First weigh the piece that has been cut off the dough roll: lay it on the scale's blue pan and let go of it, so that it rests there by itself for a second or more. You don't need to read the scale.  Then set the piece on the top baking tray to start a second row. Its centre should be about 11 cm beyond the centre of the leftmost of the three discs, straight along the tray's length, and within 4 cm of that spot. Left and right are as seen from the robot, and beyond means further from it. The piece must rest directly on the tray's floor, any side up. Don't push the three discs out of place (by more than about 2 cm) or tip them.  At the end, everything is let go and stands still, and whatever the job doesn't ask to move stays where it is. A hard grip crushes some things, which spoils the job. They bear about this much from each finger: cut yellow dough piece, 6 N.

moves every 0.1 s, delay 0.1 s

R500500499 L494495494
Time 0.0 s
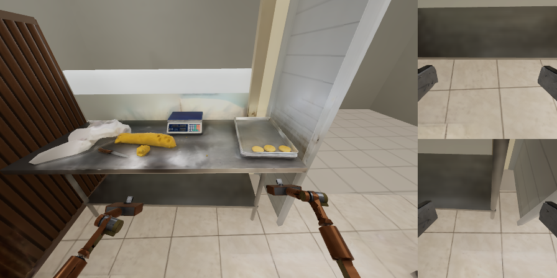C531 R604688408497567575600501503084e614652270 L387700387499568573600502499084e382654248 E500532

R502500497 L486487490500501500500
R503500494 L478481479498503499500
R503501492 L468475471498503499500
R502501491 L462471465498503499500
R502500490 L460469460497504498500e445480470
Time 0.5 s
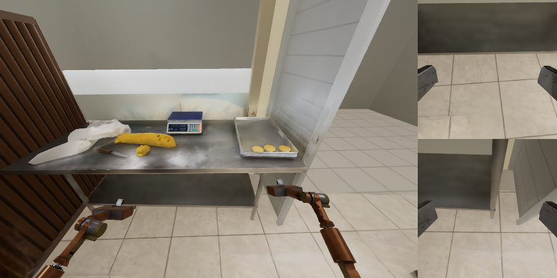C531 R603690409498566575600500503084e613656271 L376694377506571570600499493084e367653242 E500532

R503501490 L458468460496504498500e444475470
R503501490 L459468460496504499500
R502501492 L460467460497504499500
R502501494 L460468460497504499500
R503501496 L460468460497504499500
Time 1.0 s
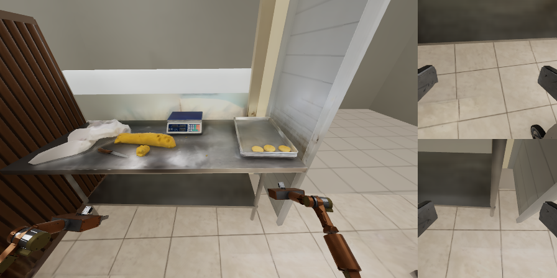C531 R603691404498566575600500503084e613656267 L355678354514576564599493486084e341637224 E500532

R503500497 L460467460497504499500
R502500498 L460467460497504499500
R502501500 L461468460497504498500
R503501500 L461468459496504498500e469441466
R502500500 L461468459496503499500e475441468
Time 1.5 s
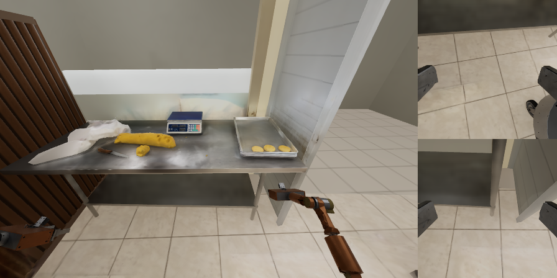C531 R603691403498566575600501503084e613657266 L335662330523579557597487479084e324613205 E500532

L462468460497504499500
L463468460497504499500
L462468460496503499500
L463468460496504498500
L463468461497504498500
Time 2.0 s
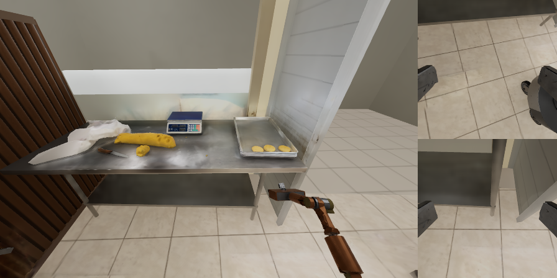C531 R603691403498566575600501503084e613657266 L316646307530582549595482473084e318589191 E500532

L463468461497504498500
L464468462496504498500
L464468462496504498500
L463467462497504499500
L463468462497504499500
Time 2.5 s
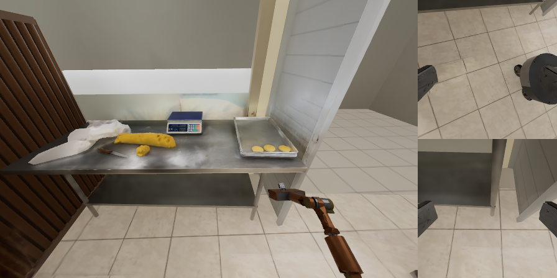C531 R603691403498566575600501503084e613657266 L296630284537584541591475468084e317574186 E500532

L467471465497504498500
L470473469497503499500
L479481480e494469502
L487488490499502500500e496470502
L494493496
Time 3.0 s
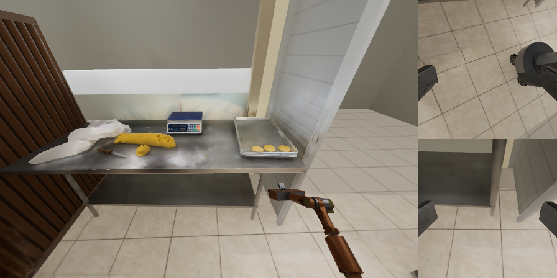C531 R603691403498566575600501503084e613657266 L283618268541584535589472465084e315563185 E500532

L498497502
L499498504
L500498504
L500498503
L500498503
L500499502
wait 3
B505502495
B510503489
B514504484
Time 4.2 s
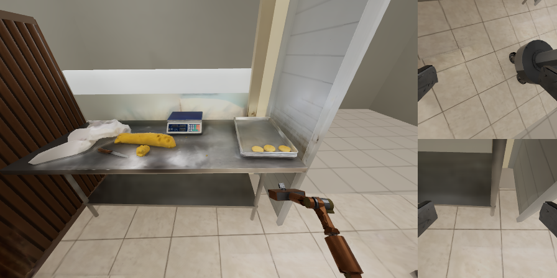C531 R604691403498566575600501502084e613657266 L282618269541585534589471464084e313560189 E500532

B517505482
B518506480
B518506480
B518506480
B518506479
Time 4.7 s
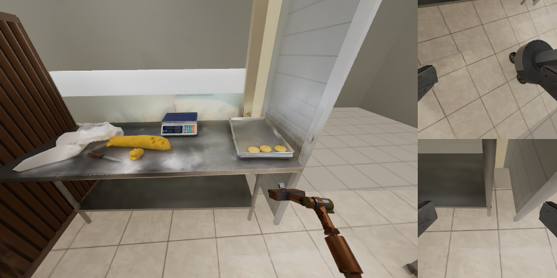C532 R604689400496566575600501504084e616655263 L286616259540585535589471466084e319558178 E500532

B518506479
B518506479
B518506479
B517506479
B517506480
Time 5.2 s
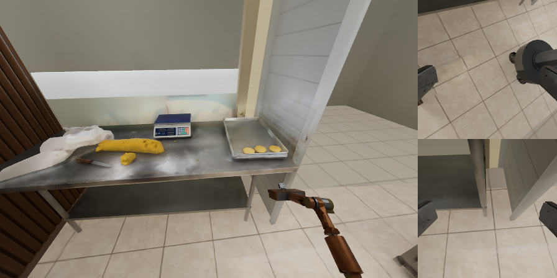C531 R605685400498566575600501502084e614651263 L283612266541585534589471464084e315554184 E500532

B517506479
B518506479
B518506479
B518506479
B518506480
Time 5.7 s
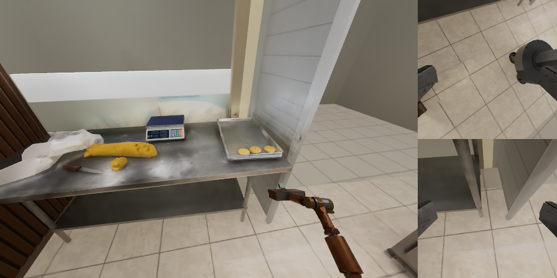C531 R606685400498566575600501502084e615651262 L285613266541585534589471464084e316554184 E500532

B518506480
B518506480
B518506479
B517506479
B517506479
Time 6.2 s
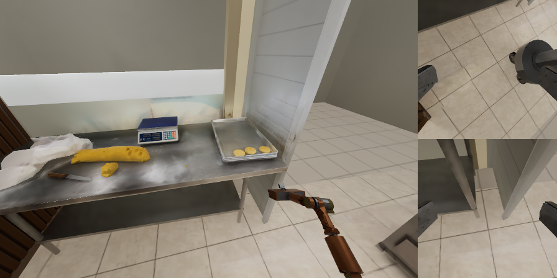C531 R604688398498566575600501502084e613654260 L282615265541585534589471463084e313557183 E500532

B517506479
B518506479
B518506479
B518506480
B518506480
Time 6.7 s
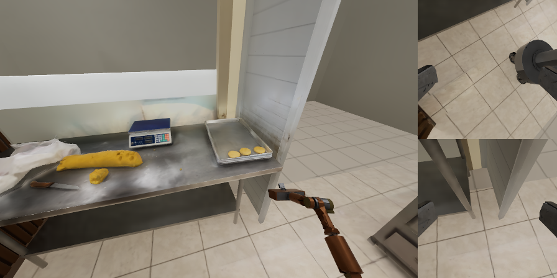C531 R603686398498566575600501503084e613652260 L282613263541585534589471464084e314555181 E500532

B517506479
B517506479
B517506479
B518506479
B518506479
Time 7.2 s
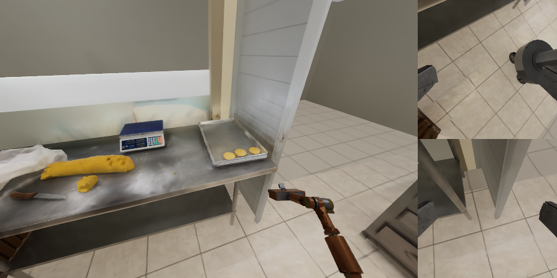C531 R603684397498566575600501502084e611650260 L281611265541585534588471463084e312553183 E500532

B518506479
B518506480
B517506480
B517506480
B517506479
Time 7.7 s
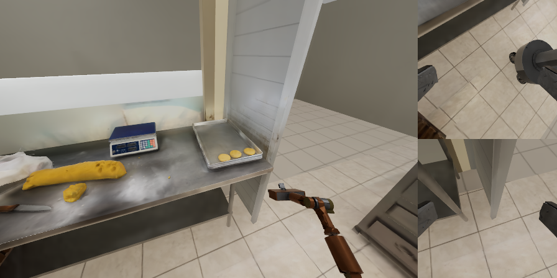C531 R603685396498566575600501502084e612651259 L282612262541585534589471464084e313554180 E500532

B518506479
B518506479
B518505479
B518505479
B518505480
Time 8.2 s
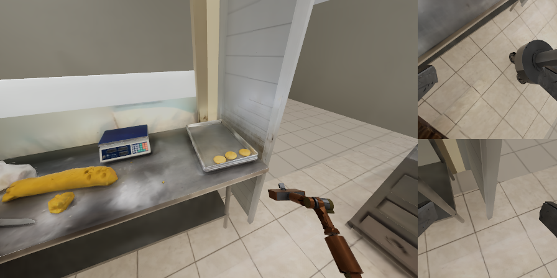C532 R602689399498566575600501502084e610655261 L280617266541585534589471463084e311558184 E500532

B518505479
B518505479
B518505479
B518504479
B518504480
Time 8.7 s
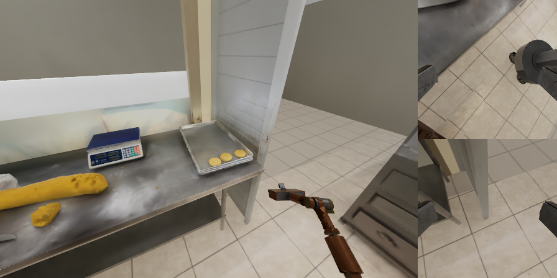C531 R602686403497566575600501503084e612652265 L281613267541585534589471464084e313555185 E500532

B518504480
B518505480
B518505479
B518505479
B518505479
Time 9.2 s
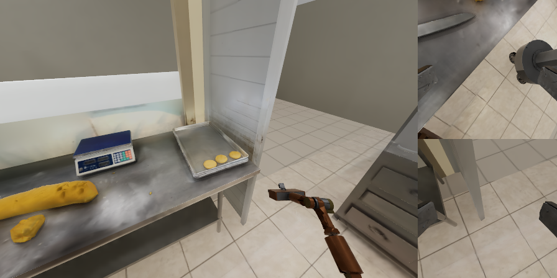C531 R601688403498566575600501502084e610654265 L280615269541585534589471464084e311557187 E500532

B518505479
B518505479
B518505479
B519504479
B519504480
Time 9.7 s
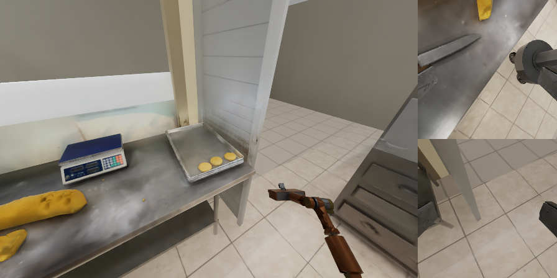C530 R605687402498566575600501502084e613653265 L283614269541585534589471463084e314556187 E500532

B519504480
B518505480
B518505479
B518505479
B518505479
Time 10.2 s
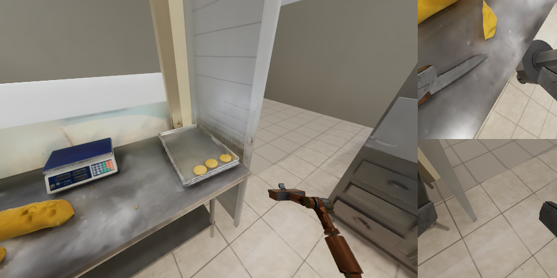C531 R603686400498566575600501502084e611652262 L281613267541585534589471463084e312555185 E500532

B518505479
B513503485
B509502491
hold
hold
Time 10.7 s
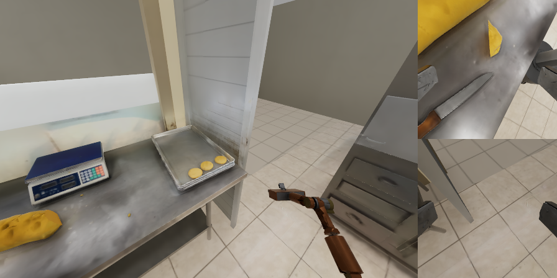C531 R604685399498566575600501503084e613651262 L283612264541585534589472464084e314554182 E500532

hold
hold
hold
E709517
E709517
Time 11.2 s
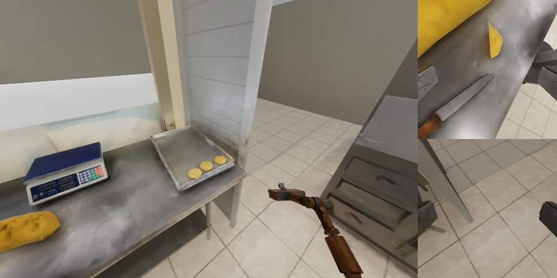C531 R605684400498566575600501502084e614650263 L284611267541585534589472463084e314553185 E508533

E662506
E591501
E523501
hold
hold
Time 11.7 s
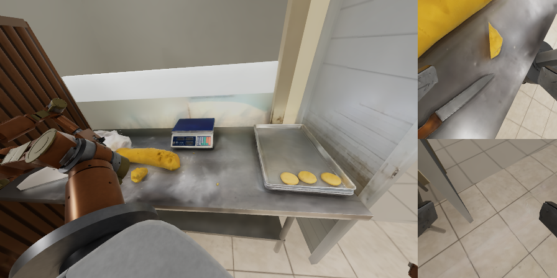C532 R687684291547566558577501436084e604650181 L356611400553585499543472414084e326553317 E542535

L505507499500499500473
L511514498500499500473
L519525496500498499492
L526534495500497499500e500508490
L530540493500497500500e501510491
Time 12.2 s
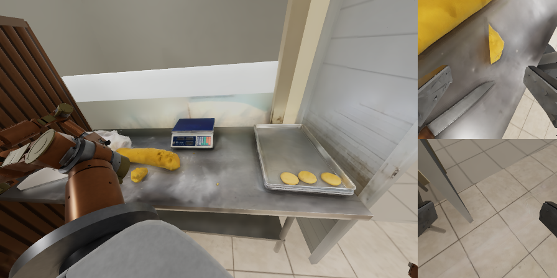C532 R687684291547566558577501436084e604650181 L363619400554584501544472415059e326557316 E542535

L532544492500497500500
L527537494500497500500
L522528495
L515519497
L509511498
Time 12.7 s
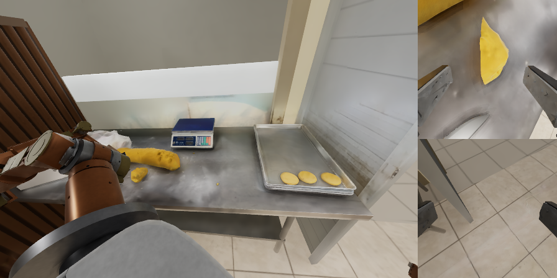C532 R687684291547566558577501436084e604650181 L377639397553585502548472417058e327564313 E542535

L503505499
hold
hold
hold
L502502500500499499500
L503504500
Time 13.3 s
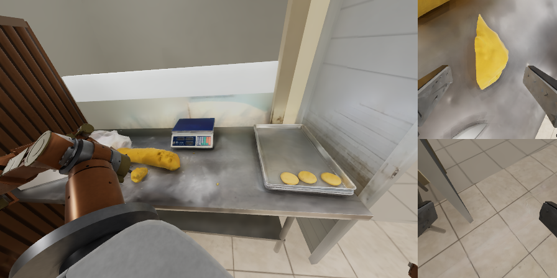C532 R687684291547566558577501436084e604650181 L379640397554584503549472417058e327566312 E542535

L505505499500498500500
L506506498
L508511499
L510515501
L511516501
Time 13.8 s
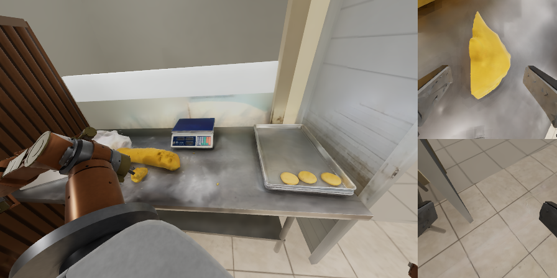C532 R687684291547566558577501436084e604650181 L382645396553584504550472418058e328569312 E542535

L510516500
L508513500500499500495
L507511501500499500495
L505507500
L503504500
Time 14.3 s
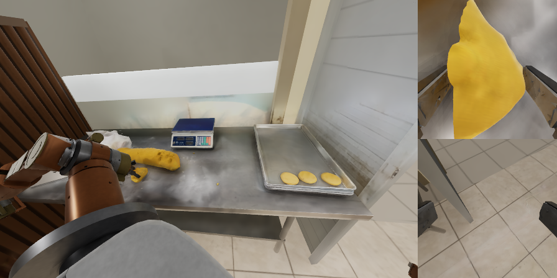C532 R687684291547566558577501436084e604650181 L386651397553585504551472418055e329572313 E542535

L501502500500500500495
L501500500500500500495
L500500500500500500495
L500500500500500500495
L500500500500500500495
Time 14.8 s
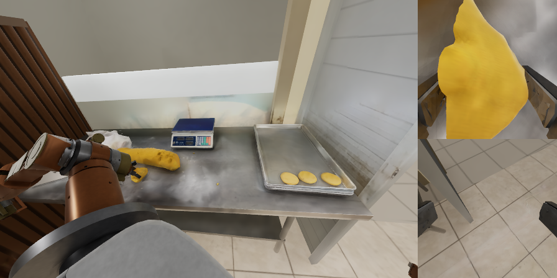C532 R687684291547566558577501436084e604650181 L387652397553585504551472418048e329573313 E542535

L500500500500500500495
hold
hold
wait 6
L500494500
L500489500
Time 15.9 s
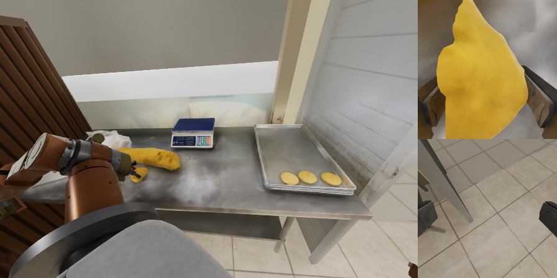C532 R687684291547566558577501436084e604650181 L387652397553584504551472418045e329572313 E542535

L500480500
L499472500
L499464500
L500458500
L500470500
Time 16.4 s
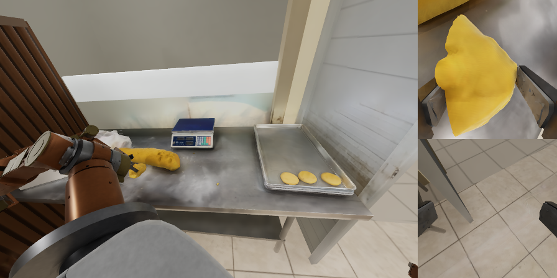C532 R687684291547566558577501436084e604650181 L387635397554584505551472419045e327566312 E542535

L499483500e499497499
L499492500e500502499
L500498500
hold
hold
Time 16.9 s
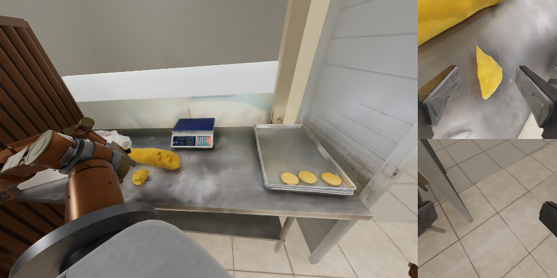C532 R687684291547566558577501436084e603650181 L387630397553584505551472419045e327562312 E542535

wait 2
L498506496500497500515
L495511492500493500515
L493517487500490500500
L491521483500488500500
L493516487499491500500
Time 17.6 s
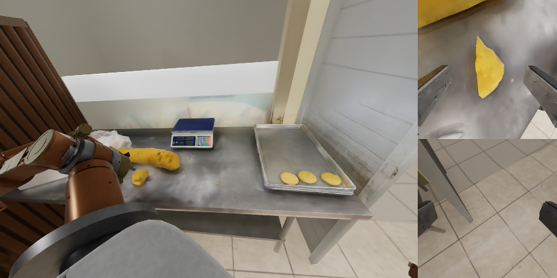C532 R687684291547566558577501436084e604650181 L385637392552584512562472426059e327565304 E542535

L496509492500495500500
L498504497
hold
hold
hold
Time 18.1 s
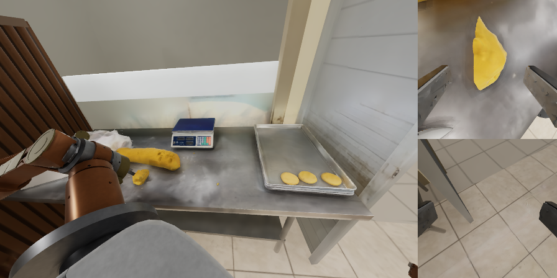C532 R687684291547566558577501436084e603650181 L384639390552584515565473429059e328566298 E542535

L501502500
L503504500
L504506500
L504508500
L507512502
L510515503
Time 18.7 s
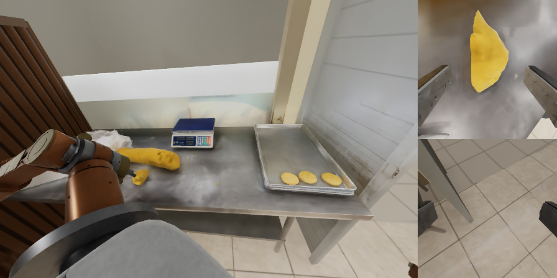C532 R687684291547566558577501436084e603650181 L385643390551585514565473429059e329568299 E542535

L511516503
L510516502
L508513502499500500495
L507511502499500500495
L504507502500500500495
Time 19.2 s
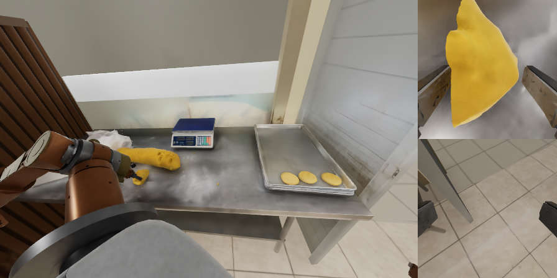C532 R687684291547566558577501436084e603650181 L390651391551585514565472430056e329573301 E542535

L503504501
L501502501500500500495
L500500500500500500495
L500500500500500500495
L500500500500500500495
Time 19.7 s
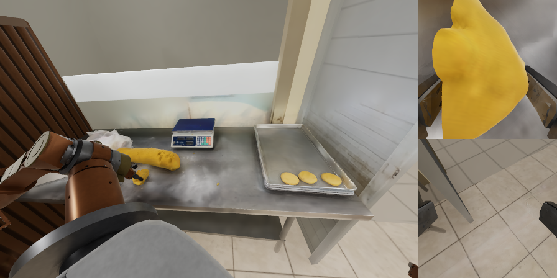C532 R687684291547566558577501436084e603650181 L391653391551585514566472430048e330574302 E542535

L500500500500500500495
L500500500500500500495
hold
hold
hold
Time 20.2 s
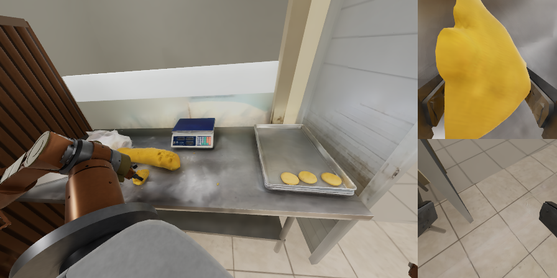C532 R687684291547566558577501436084e603650181 L391653391551585514566472430045e330573302 E542535

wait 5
L500494500
L500488500
L500479501
L500472501
L502464504
L504459506
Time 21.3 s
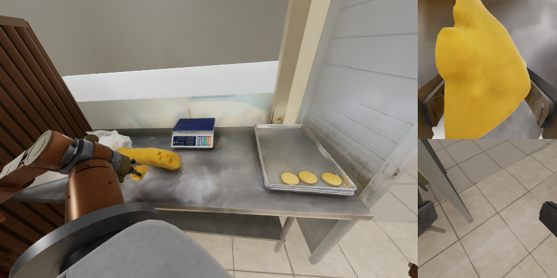C532 R687684291547566558577501436084e603650181 L391640392552585514566471430045e328568303 E542535

L504470506
L502483504
L501492501
L500498500
hold
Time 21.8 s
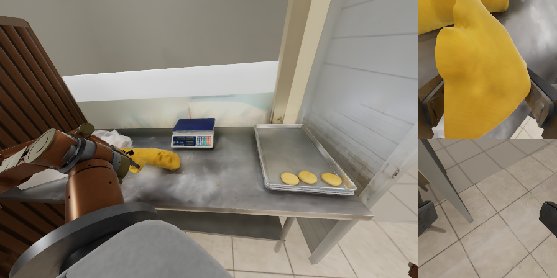C532 R687684291547566558577501436084e604650181 L393631394551585514565472430045e327562306 E542535

hold
L505498507500499500500
L510496515500498500500
L518494528501496500500
L525492538501494500500
L530489545500493500500
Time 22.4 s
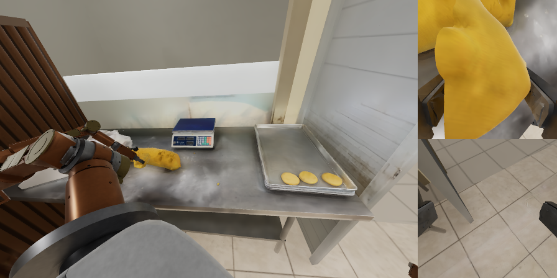C532 R687684291547566558577501436084e603650181 L399628405550585517570472435045e327560318 E542535

L533488549500493500500
L533488550501493500500
L533488550501493500500e515496554
L534488550501493501500e519495554
L535487551501493500500
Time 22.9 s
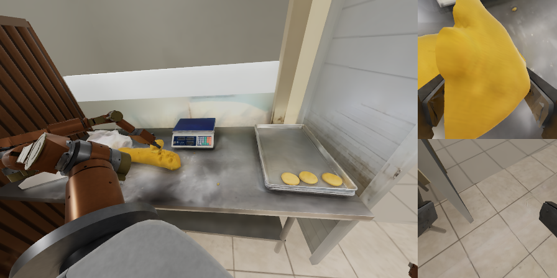C532 R687684291547567558577501436084e603650181 L414624430547585524579472446044e332556343 E542535

L534487551501493500500
L534487551501492500500
L535489551501493500500
L535490551501493500500e538476547
L535491551501492500500e542480544
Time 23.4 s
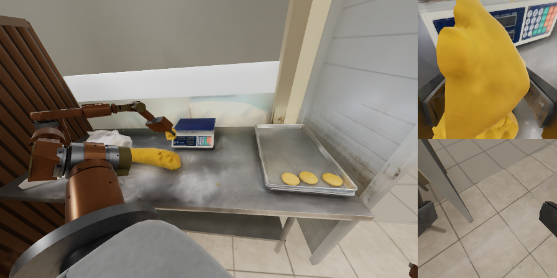C533 R688681289548567557576501435084e604647180 L436617461542585531587472459044e351545375 E542535

L536491552501493500500
L536490554502493500500
L540489556502492498500
L542493553501493497500
L541496551501494498500
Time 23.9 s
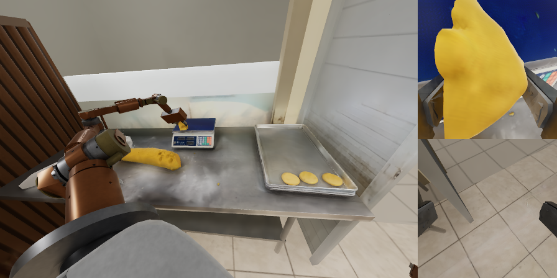C533 R688681288548567557576501435084e604647179 L452615490536585538593474473044e374555395 E542535

L535500543
L531502536
L519506521
L510507509
L503509503e508509501
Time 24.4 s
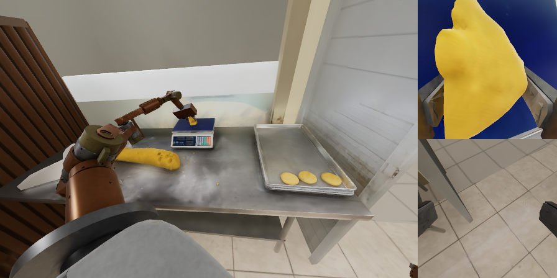C533 R688681288548567557576501435084e604647179 L465619505536585539593472475044e396567404 E542535

L500509501e503508499
L500507500
L500505500
L499502500
hold
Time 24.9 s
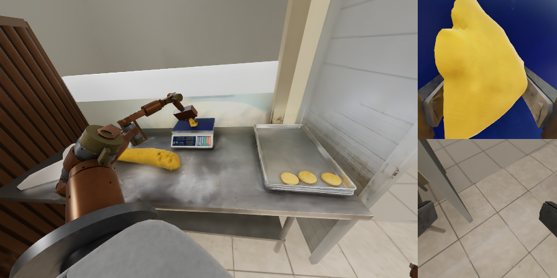C533 R688681288548567557576501435084e604647179 L464621506535585539593473475044e397569405 E542535

hold
hold
L500500500500500500515
L500500500500500500515
hold
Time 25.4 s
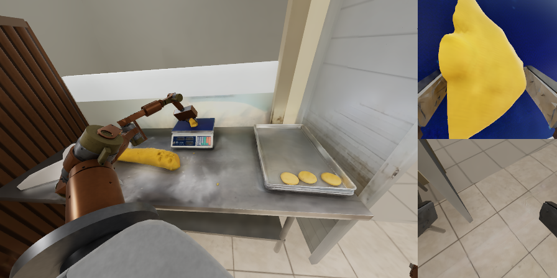C533 R688681288548567557576501435084e604647179 L464621506535585539593473475058e397569404 E542535

hold
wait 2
L497493497
L494488494
L491480489
L484470486
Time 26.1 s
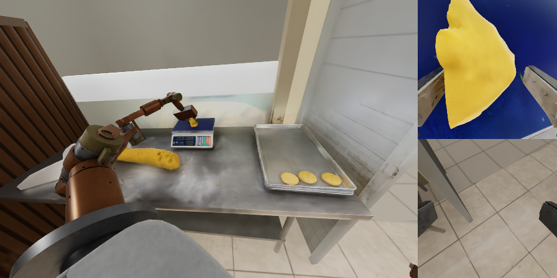C533 R688681288548567557576501435084e604647179 L464618504536585539593472474058e395568404 E542535

L487476489
L491486494
L495493497
L499498499
hold
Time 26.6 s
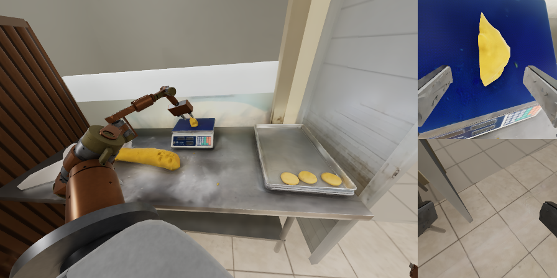C533 R688681288548567557576501435084e604647179 L458608500535585540593473475058e387563402 E542535

hold
L501502501
L503504502500499500500
L506506503501497500500
L507507505501497500500
L507511506
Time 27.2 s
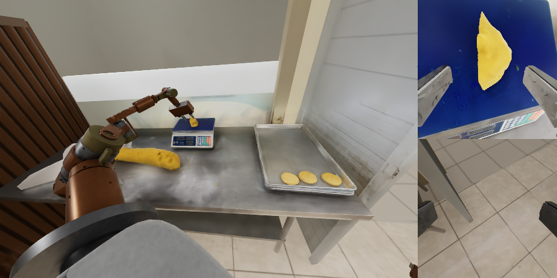C533 R688681288548567557576501435084e604647179 L460611501534585541594473477058e389564402 E542535

L507515507
L507516508
L508516508
L507513506500500500495
L505510504500500500495
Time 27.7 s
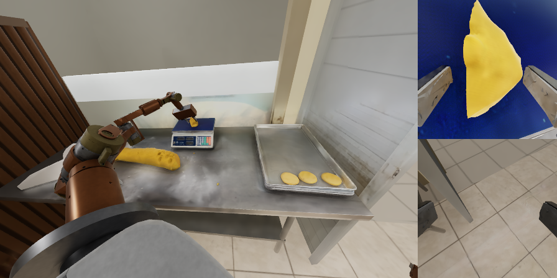C533 R688681288548567557576501435084e604647179 L463619505534585541594473478057e394568404 E542535

L503506503
L502504502
L501502501500500500495
L501500500500500500495
L500500500500500500495
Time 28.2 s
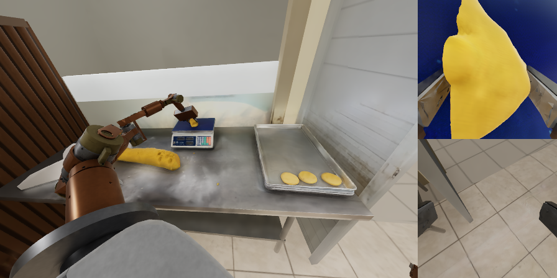C533 R688681288548567557576501435084e604647179 L465621506534585541594473478052e397570404 E542535

L500500500500500500495
L500499500500500500495
L500499500500500500495
L499500500500500500495
L500500500500500500495
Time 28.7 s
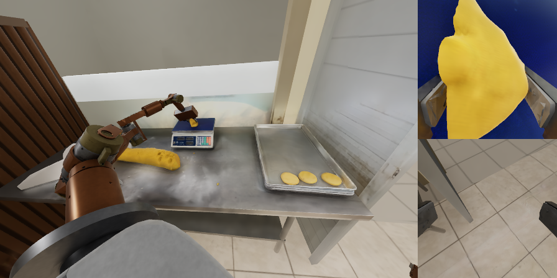C533 R688681288548567557576501435084e604647179 L465621506534585541594473478045e397570404 E542535

hold
hold
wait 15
L500496500
L500491500
L502484499
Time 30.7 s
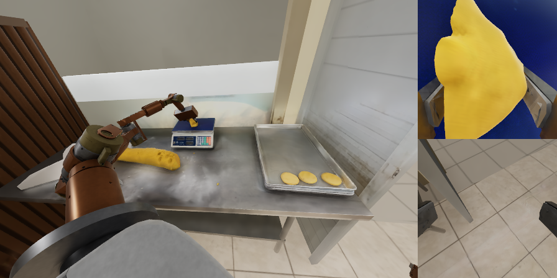C533 R688681288548567557576501435084e604647179 L465620506534585540594473478043e397569405 E542535

L503479498
L504482498
L504487498
L503493498
L501498500
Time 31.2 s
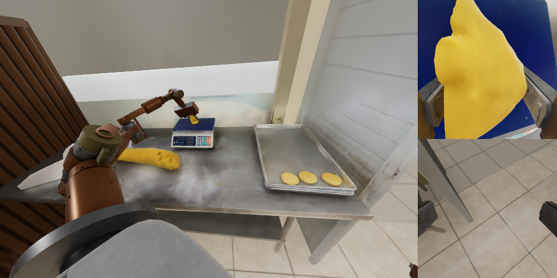C533 R688681288548567557576501435084e604647179 L467614505534585540594473477043e398567405 E542535

hold
hold
L508500494
L515500488
L527501478
L538502470500499500500
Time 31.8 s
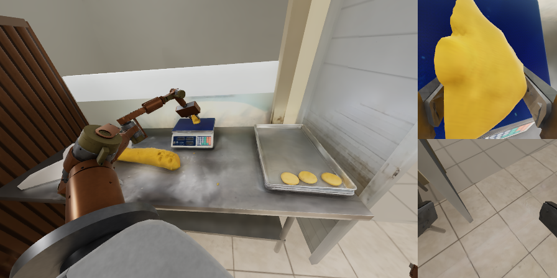C533 R688681288548567557576501435084e604647179 L472612501534585541594473478043e398567405 E542535

L545503464
L549504461
L550503460e522517502
L551502460500500500500e527519502
L552503460
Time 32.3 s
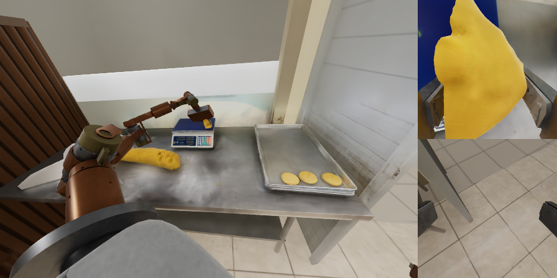C533 R688681288548567557576501435084e604647179 L496614482533585542594474480043e405572406 E542535

L551502460
L551502460500500500500
L552502461
L552502460501500500500e545518497
L552501460e548519494
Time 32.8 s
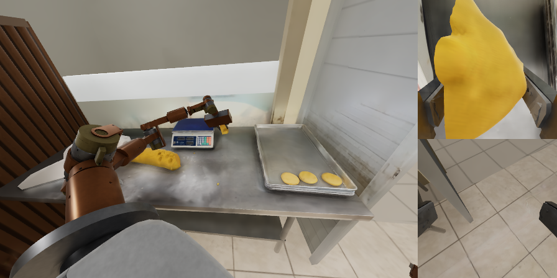C533 R688681288548567557576501435084e604647179 L527616459531585543595474481043e426580407 E542535

L552502459500500499500
L552502459
L552502459
L552501459500500500500
L552502459e555508481
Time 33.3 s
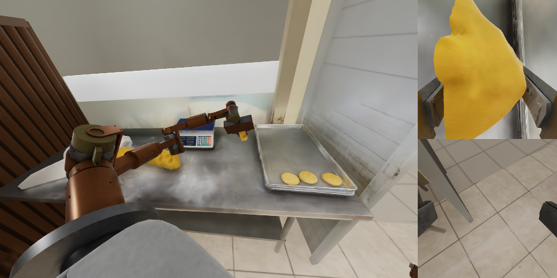C533 R688681288548567557576501435084e604647179 L552618440532585543595474482043e450585403 E542535

L552501459500500500500e555508477
L552502458
L552501458500499500500
L552502458
L552501458
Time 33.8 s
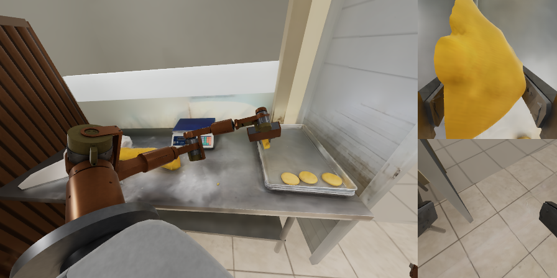C533 R688681288548567557576501435084e604647179 L583620417530585544595474484043e480587390 E542535

L549512461e544503464
L546522463e539508461
L529533474
L514541486
L506530494
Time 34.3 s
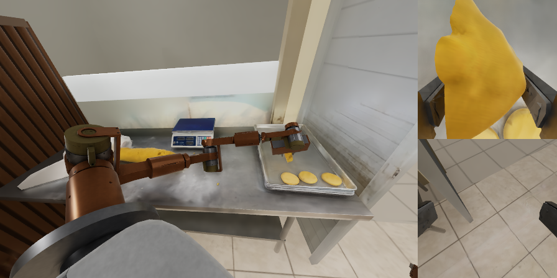C533 R688681288548567557576501435084e604647179 L603630401532584543595473482043e497589376 E542535

L501519498
L500512500
L500509500
L500506500
L500504500
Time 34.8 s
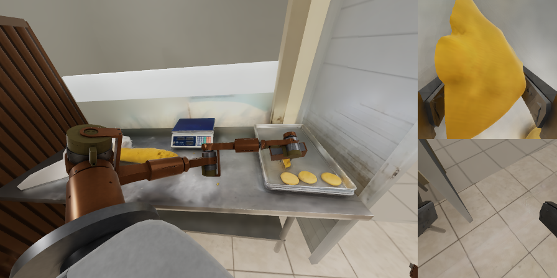C533 R688681288548567557576501435084e604647179 L602639402531584544595474483043e497593373 E542535

L500502500
hold
hold
hold
L500500500500500500520
L500500500500500500520
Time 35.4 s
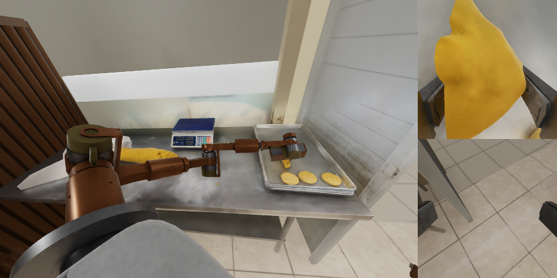C533 R688681288548567557576501435084e604647179 L602640402531584544595474483058e497593373 E542535

hold
hold
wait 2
L497493497
L495487494
L492477490
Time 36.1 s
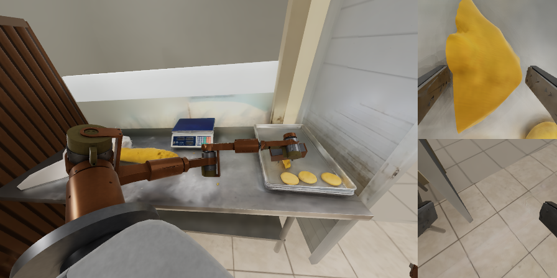C533 R688681288548567557576501435084e604647179 L602638400531585543595474483062e497592374 E542535

L489469486
L491462488
L494457492
L498467496
L500480499e504495499
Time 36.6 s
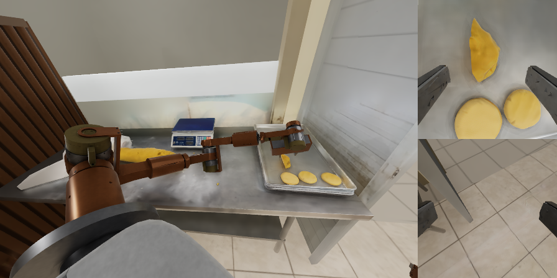C533 R688681288548567557576501435084e604647179 L598621394531585543595474482062e497589376 E542535

L500491500e502500497
L500498500
hold
hold
hold
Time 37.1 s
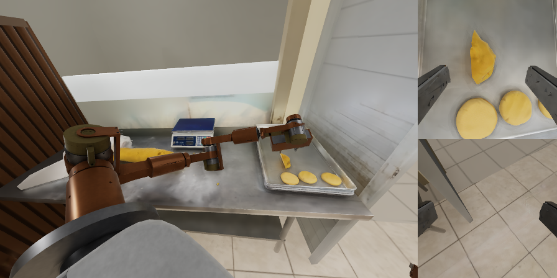C533 R688681288548567557576501435084e604647179 L598617396531584544595473484062e498587376 E542535

hold
hold
hold
hold
hold
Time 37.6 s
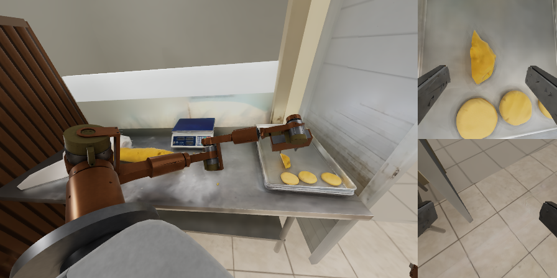C533 R688681288548567557576501435084e604647179 L598617396531584544595473484062e498587376 E542535

hold
hold
hold
hold
hold
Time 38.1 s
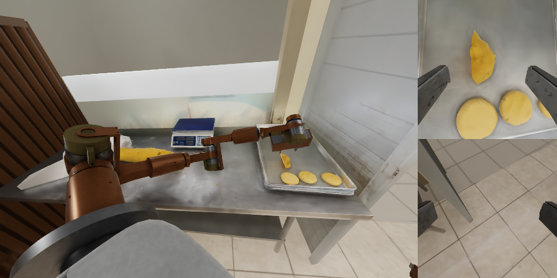C533 R688681288548567557576501435084e604647179 L598617396531584544595473484062e498587376 E542535

done
